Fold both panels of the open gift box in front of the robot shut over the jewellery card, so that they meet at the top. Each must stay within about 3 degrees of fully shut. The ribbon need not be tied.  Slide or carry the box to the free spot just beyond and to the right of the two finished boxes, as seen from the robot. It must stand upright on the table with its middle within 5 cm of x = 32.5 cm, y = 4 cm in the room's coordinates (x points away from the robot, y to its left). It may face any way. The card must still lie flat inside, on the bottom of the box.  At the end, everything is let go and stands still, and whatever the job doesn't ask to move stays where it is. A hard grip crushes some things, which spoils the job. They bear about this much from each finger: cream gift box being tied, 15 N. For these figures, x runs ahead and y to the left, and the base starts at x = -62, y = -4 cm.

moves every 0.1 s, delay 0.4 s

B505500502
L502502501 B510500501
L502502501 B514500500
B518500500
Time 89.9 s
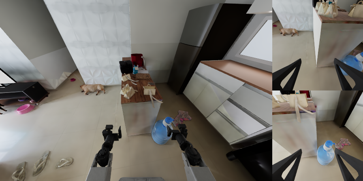C540 R575659324499536593600502500089e568648165 L455662323502537593600496500089e461648164 E500540

B519500500
B519500500
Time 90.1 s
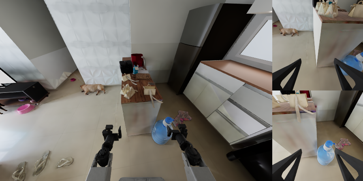C540 R575659324499536593600502500089e568648165 L455662323502537593600496500089e461648165 E500540

B519500500
B519500500
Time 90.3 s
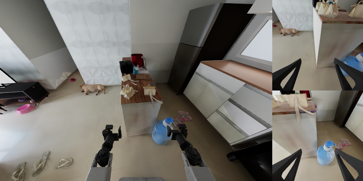C540 R575659324499536593600502500089e568648165 L455662324502537593600496500089e461648165 E500540

B519500500
B519500500
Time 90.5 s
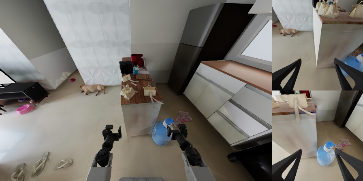C540 R579652324498536593600502501089e574642165 L460656324501537593600496500089e466641165 E500540

B519500500
B519500500
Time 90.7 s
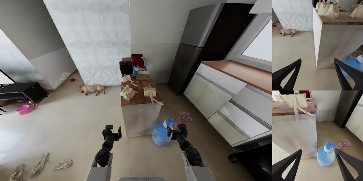C539 R577657325499536593600502500089e570646166 L457660325502537593600496500089e462646166 E500540

B519500500
B519500500
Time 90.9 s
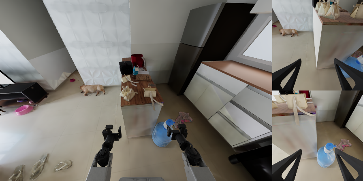C540 R581653324498536593600502502089e576642165 L461656323501537593600496501089e468642164 E500540

B519500500
B519500500
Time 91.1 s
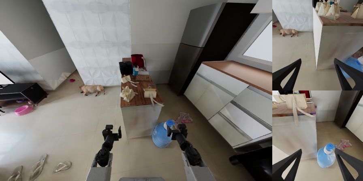C540 R575662324499536593600502500089e567651165 L455665324502537593600496499089e460651165 E500540

B519500500
B520500500
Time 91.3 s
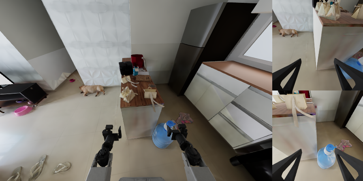C539 R576656328497536593600502502089e572645169 L456659326500537593600496501089e464645167 E500540

B520500500
B520500500
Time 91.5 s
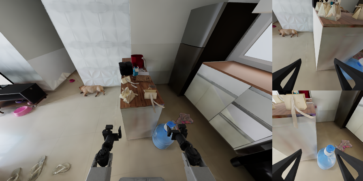C539 R576656326499536593600502500089e570645167 L457659326502537593600496500089e462645167 E500540

B519500500
B519500500
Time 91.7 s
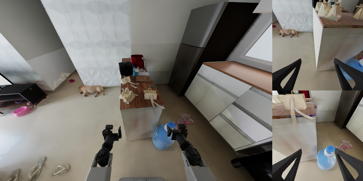C540 R578658324499536593600502500089e572647165 L458661324502537593600496500089e464647165 E500540

B519500500
B519500500
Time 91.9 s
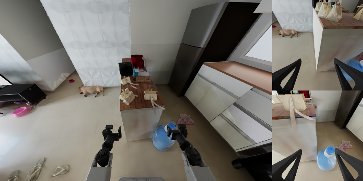C539 R572656327499536593600502501089e566645168 L452659326502537593600496500089e458645167 E500540

B519500500
B519500500
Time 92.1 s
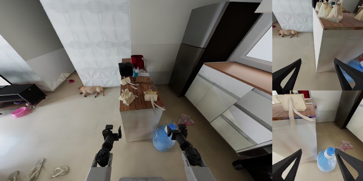C540 R575655325499536593600502500089e569644166 L456658324502537593600496500089e461644166 E500540

B519500500
B519500500
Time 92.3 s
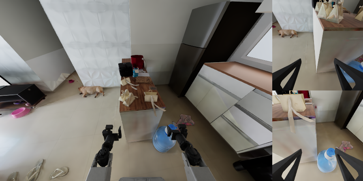C540 R574658326499536593600502500089e567647167 L454661326502537593600496500089e459647167 E500540

B519500500
B519500500
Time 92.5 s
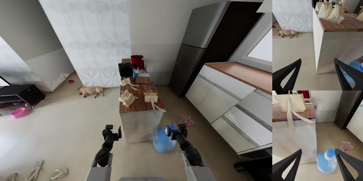C540 R578656326497536593600502503089e576645167 L459659323500537593600496502089e468645164 E500540

B519500500
B519500500
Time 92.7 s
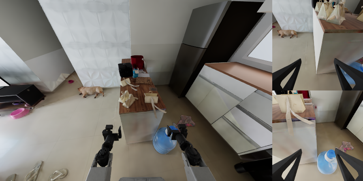C540 R577657325498536593600502501089e572646166 L457660324501537593600496500089e464646166 E500540

B514500500
B509500500
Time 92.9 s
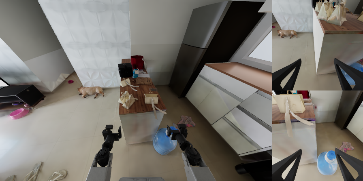C539 R574657326499536593600502500089e567646167 L454660326502537593600496500089e459646167 E500540

B505500500
hold
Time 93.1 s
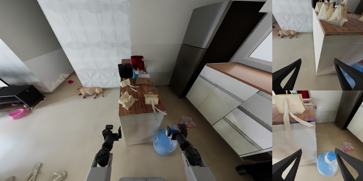C539 R574657326499536593600502500089e567646167 L454660326502537593600496500089e459646167 E500540

hold
hold
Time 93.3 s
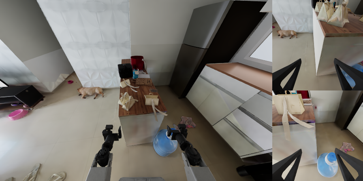C539 R575656326499536593600502500089e569646167 L456660326502537593600496500089e461645167 E500540

R498488505498492498500
R496476511496484496500
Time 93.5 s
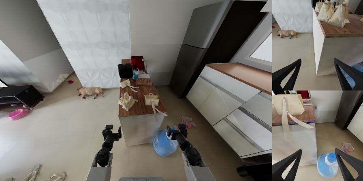C540 R574656323499536593600502500089e568645163 L455659322502537593600496500089e460645163 E500540

R498466516497480494500
R501461520498481493500
R495465519497480494500
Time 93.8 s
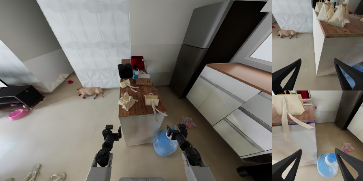C540 R574656322497537593600503502089e570645164 L455659322502537593600496500089e460645163 E500540

R494467520497479494500
R495468523497479493500e569492555
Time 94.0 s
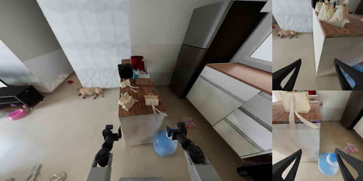C540 R572653324487541590599501514089e577646167 L455659322502537593600496500089e460645163 E500540

R495469526496479493500e571486562
R494470529496478493500e573479570
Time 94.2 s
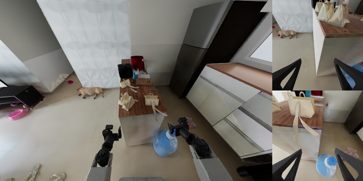C540 R572646327477543587596498527089e589647174 L455659322502537593600496500089e460645163 E500540

R492470531495476492500e572471576
R492471535495475492500e571464582
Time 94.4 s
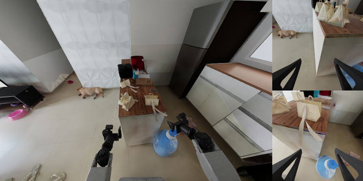C540 R570641330467546582592496539089e600647182 L455659322502537593600496500089e460645163 E500540

R493471539495474491500e568456588
R493472542494473491500e562449592
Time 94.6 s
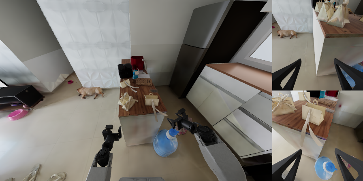C540 R569636334459548577587494550089e610645191 L455659322502537593600496500089e460645163 E500540

R493473545494471491500e556443596
R492474549493469490500e548439601
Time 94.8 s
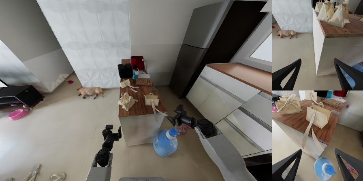C540 R566633337451552570580494560089e619642201 L455659322502537593600496500089e460645163 E500540

R491475553493467490500e540435607
R491475558492464489500e530432614
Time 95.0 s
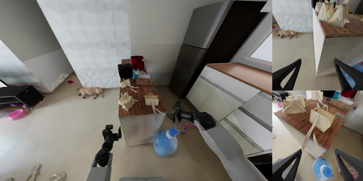C540 R564630341445554563572493569089e627638211 L455659322502537593600496500089e460645163 E500540

R491476563492462488500e519430621
R496478557493467489500e516436605
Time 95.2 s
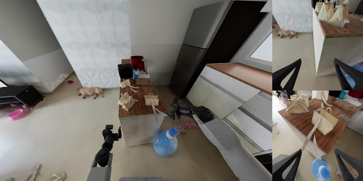C540 R562628345441557556565493576089e632633219 L455659322502537593600496500089e460645163 E500540

R496479559492465488500e507435608
R498480560492465487500e500436608
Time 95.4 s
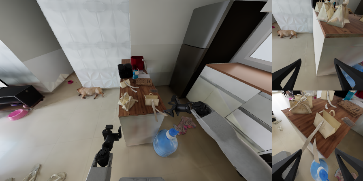C540 R560627349437559550557493582089e635630227 L455659322502537593600496500089e460645163 E500540

R499480559493466487500e493438605
R502481553494470488500e493444592
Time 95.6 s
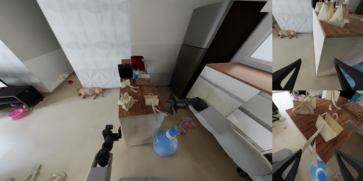C540 R557626352433561543550494587089e637627235 L455659322502537593600496500089e460645163 E500540

R503481550494472488500e489447586
R503482547494474489500e486451580
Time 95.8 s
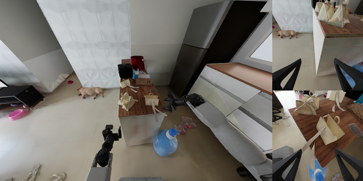C540 R555626355431563536542495591089e637623242 L455659322502537593600496500089e460645163 E500540

R503482543495477490500e484456572
R503483538496480491500e484461563
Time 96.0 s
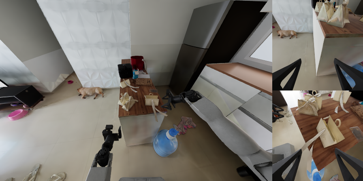C540 R554625359429564529534496594089e637620249 L455659322502537593600496500089e460645163 E500540

R501485533497482493500e484465554
R501486529498485494500e485470545
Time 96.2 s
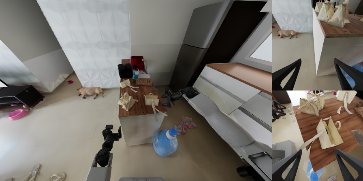C540 R554625363429567522526496596089e636616256 L455659322502537593600496500089e460645163 E500540

R500487524498489495500e487475536
R500489519499493497500e490481526
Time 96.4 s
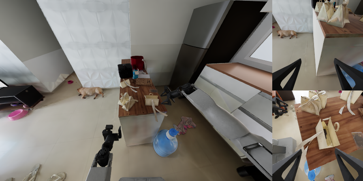C540 R554624366430569515519498598089e635613263 L455659322502537593600496500089e460645163 E500540

R499491511501497499500
R500495504
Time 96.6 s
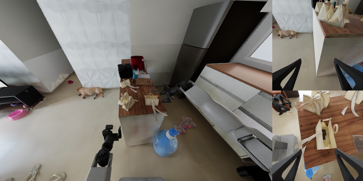C540 R553623370431572507510499600089e633609269 L455659322502537593600496500089e460645163 E500540

hold
R500502499
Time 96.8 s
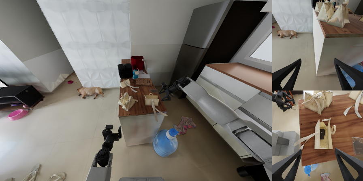C540 R553622374433574501503501600089e631605275 L455659322502537593600496500089e460645163 E500540

hold
hold
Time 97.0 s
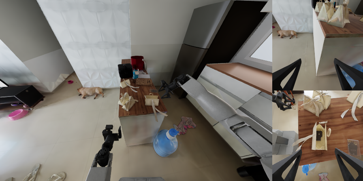C540 R553619376433574501502500600089e630602278 L455659322502537593600496500089e460645163 E500540

hold
R494514502500501501500
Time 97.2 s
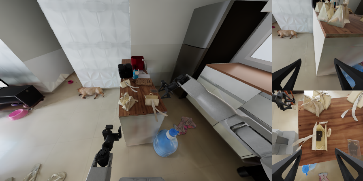C540 R553619376433574501501500600089e630602278 L455659322502537593600496500089e460645163 E500540

R488525504500503502500
R490523503500503502500
R487522501
R489518504500502502500
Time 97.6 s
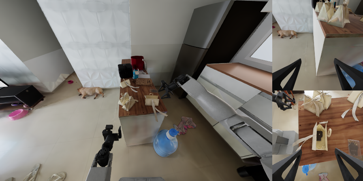C540 R553620376433574501501500600089e630603278 L455659322502537593600496500089e460645163 E500540

R491516506500503502500
R492513504
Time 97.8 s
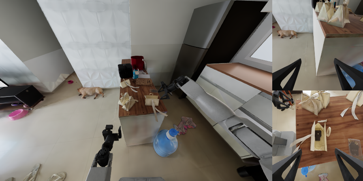C540 R552624377432574503504499600089e629605277 L455659322502537593600496500089e460645163 E500540

R493512502500501501479
R494509501500501501479
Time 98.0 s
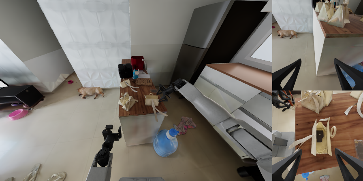C540 R549630376432573502504501600089e627607276 L455659322502537593600496500089e460645163 E500540

R494508501500500500489
R496506501
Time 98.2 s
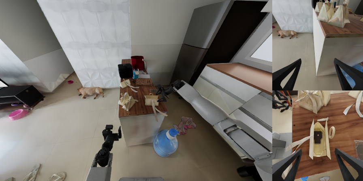C540 R548632378431572504506500600089e626609277 L455659322502537593600496500089e460645163 E500540

R496504501501500500486
R496504500501500500486
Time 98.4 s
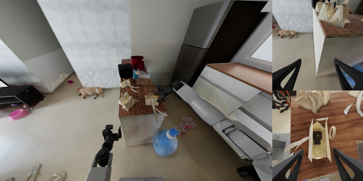C540 R547634378431572504506500600073e625610276 L455659322502537593600496500089e460645163 E500540

R496503499500500500479
R496501498500500500488
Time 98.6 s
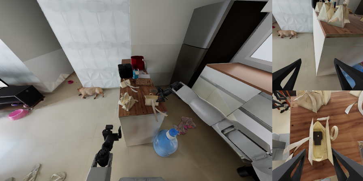C540 R546635378431572504506501600067e624610276 L455659322502537593600496500089e460645163 E500540

R496500499500501500485
R497500500500501500492
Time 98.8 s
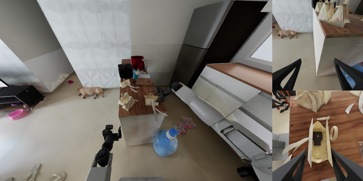C540 R545636378431572504506500600057e624611276 L455659322502537593600496500089e460645163 E500540

R498500500500500500495
hold
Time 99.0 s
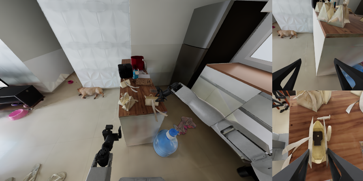C540 R545637378431572504506500600044e624611276 L455659322502537593600496500089e460645163 E500540

hold
hold
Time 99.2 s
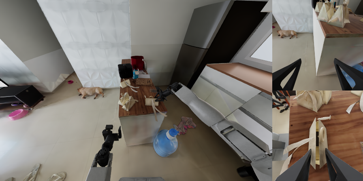C540 R545637377431572504506500600034e624611276 L455659322502537593600496500089e460645163 E500540

hold
hold
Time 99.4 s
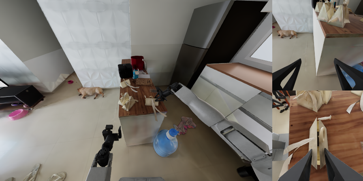C540 R545637377431572504506501600032e624611276 L455659322502537593600496500089e460645163 E500540

hold
hold
R501500500500500500492
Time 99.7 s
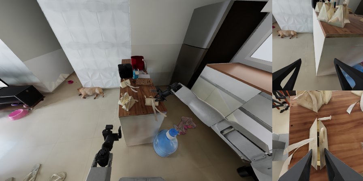C540 R544637377431572504506501600032e624611276 L455659322502537593600496500089e460645163 E500540

R500500500500500500492
hold
hold
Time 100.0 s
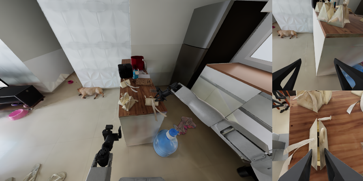C540 R544637377431572504506501600032e624611276 L455659322502537593600496500089e460645163 E500540

hold
hold
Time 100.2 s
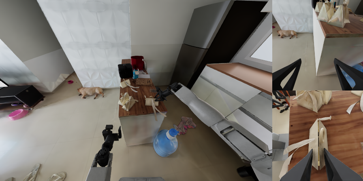C540 R544637377431572504506500600028e624611276 L455659322502537593600496500089e460645163 E500540

hold
hold
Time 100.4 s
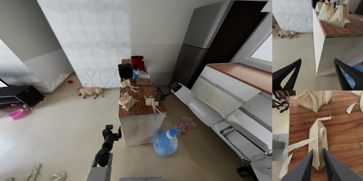C540 R544637377431572504506500600027e624611276 L455659322502537593600496500089e460645163 E500540

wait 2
R500494501
R499487501
R491485507
R483483513
R473486520
R468491523501501501500
R471495519
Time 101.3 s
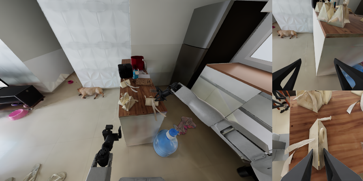C540 R544636377431572503506501600027e623611277 L455659322502537593600496500089e460645163 E500540

R471496519
R471497521
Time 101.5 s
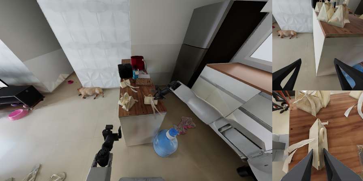C540 R540633380431572504506500600027e620610280 L455659322502537593600496500089e460645163 E500540

R475496521
R472494521
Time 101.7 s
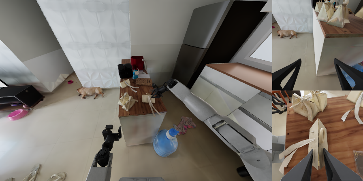C540 R534632384430572504506500600027e615609284 L455659322502537593600496500089e460645163 E500540

R471496523
R473497521
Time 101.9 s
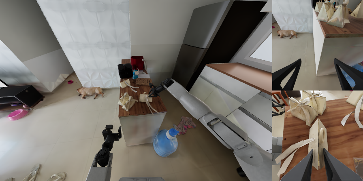C540 R529632387431572504506501600027e610609287 L455659322502537593600496500089e460645163 E500540

R472497518
R475499518
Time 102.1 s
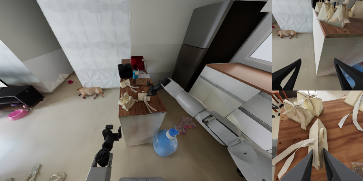C540 R525632391431572504507501600027e605608291 L455659322502537593600496500089e460645163 E500540

R478499518
R482497514
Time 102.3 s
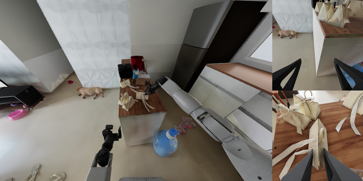C540 R520632395431572504508501600027e600606294 L455659322502537593600496500089e460645163 E500540

R486501509
R491504507
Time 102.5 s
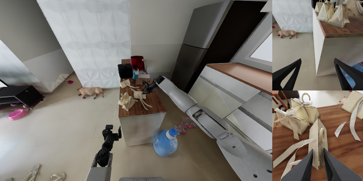C540 R514632398430572504507501600027e594605297 L455659322502537593600496500089e460645163 E500540

R494507506
R495506505500501500500
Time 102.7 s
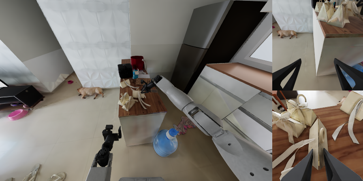C540 R511633401431572504507501600027e589603299 L455659322502537593600496500089e460645163 E500540

R496504505
R498502503
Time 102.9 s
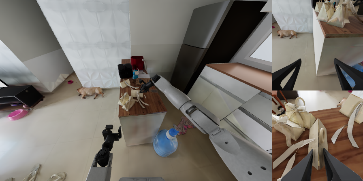C540 R508633403430571504507501600027e586602300 L455659322502537593600496500089e460645163 E500540

R497502503
R498504503
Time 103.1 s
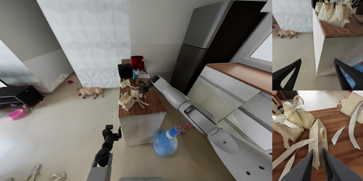C540 R507635404430572504507501600027e584602301 L455659322502537593600496500089e460645163 E500540

R499504503
R499501501
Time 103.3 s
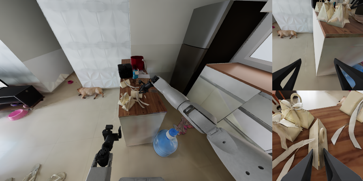C540 R506636404431572504508501600027e584602301 L455659322502537593600496500089e460645163 E500540

hold
hold
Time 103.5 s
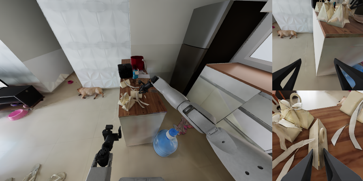C540 R506637404430572505508501600027e583602301 L455659322502537593600496500089e460645163 E500540

hold
hold
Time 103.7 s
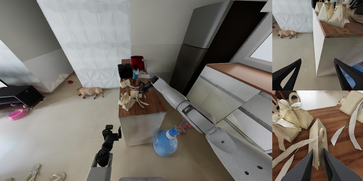C540 R506637405430572505508501600027e582602301 L455659322502537593600496500089e460645163 E500540

R501501501500500500513
R501500501500500500513
R503496500500500500509
R504491500
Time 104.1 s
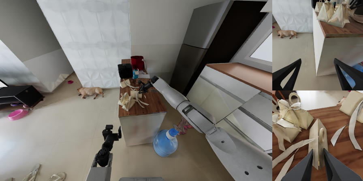C540 R506637405430571505508501600027e582602301 L455659322502537593600496500089e460645163 E500540

R512476499500500500512
R520463499500500500512
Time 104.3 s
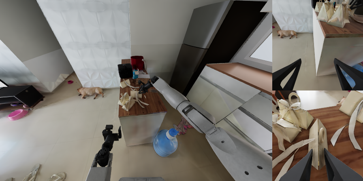C540 R506637405430572505508501600034e582602301 L455659322502537593600496500089e460645163 E500540

R531453500501500500527
R538451501501501500521
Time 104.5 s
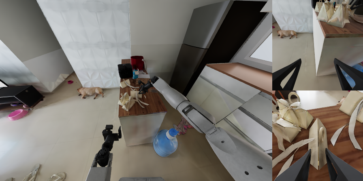C540 R506637405430572505508501600038e582602301 L455659322502537593600496500089e460645163 E500540

R526470500500501500513
R511489501
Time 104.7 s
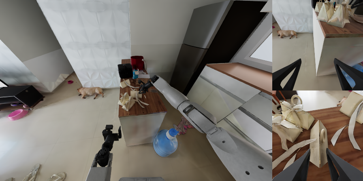C540 R507633404431572504507501600045e584601301 L455659322502537593600496500089e460645163 E500540

hold
R495504496
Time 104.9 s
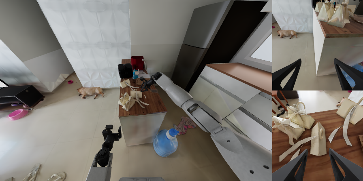C540 R513624404431572505507500600062e589599301 L455659322502537593600496500089e460645163 E500540

R497503497
hold
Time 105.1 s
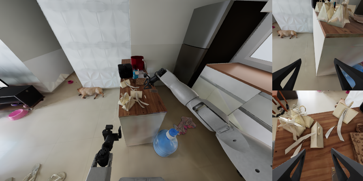C540 R519617405431572507508499600069e594596302 L455659322502537593600496500089e460645163 E500540

hold
hold
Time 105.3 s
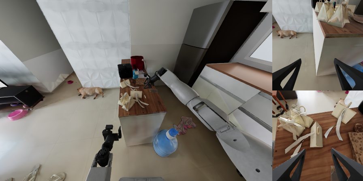C540 R518617405431572507508499600069e594596302 L455659322502537593600496500089e460645163 E500540

hold
hold
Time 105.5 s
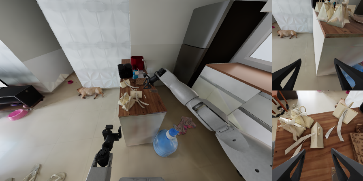C540 R517617405431572506508499600069e593596302 L455659322502537593600496500089e460645163 E500540

hold
hold
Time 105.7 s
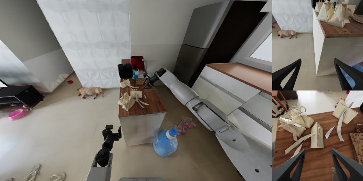C540 R517617405431572506508499600069e593596302 L455659322502537593600496500089e460645163 E500540

hold
hold
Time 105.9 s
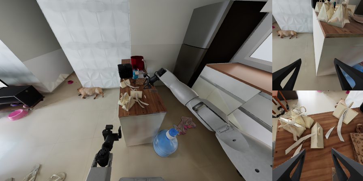C540 R517617405431572506508499600069e593596302 L455659322502537593600496500089e460645163 E500540

hold
hold
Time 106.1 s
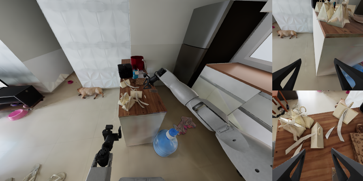C540 R517617405431572506508499600069e593596302 L455659322502537593600496500089e460645163 E500540

hold
hold
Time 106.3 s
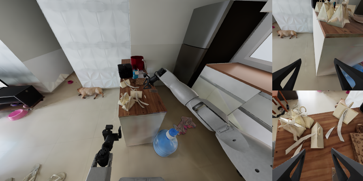C540 R517617405431572506508499600069e593596302 L455659322502537593600496500089e460645163 E500540

done
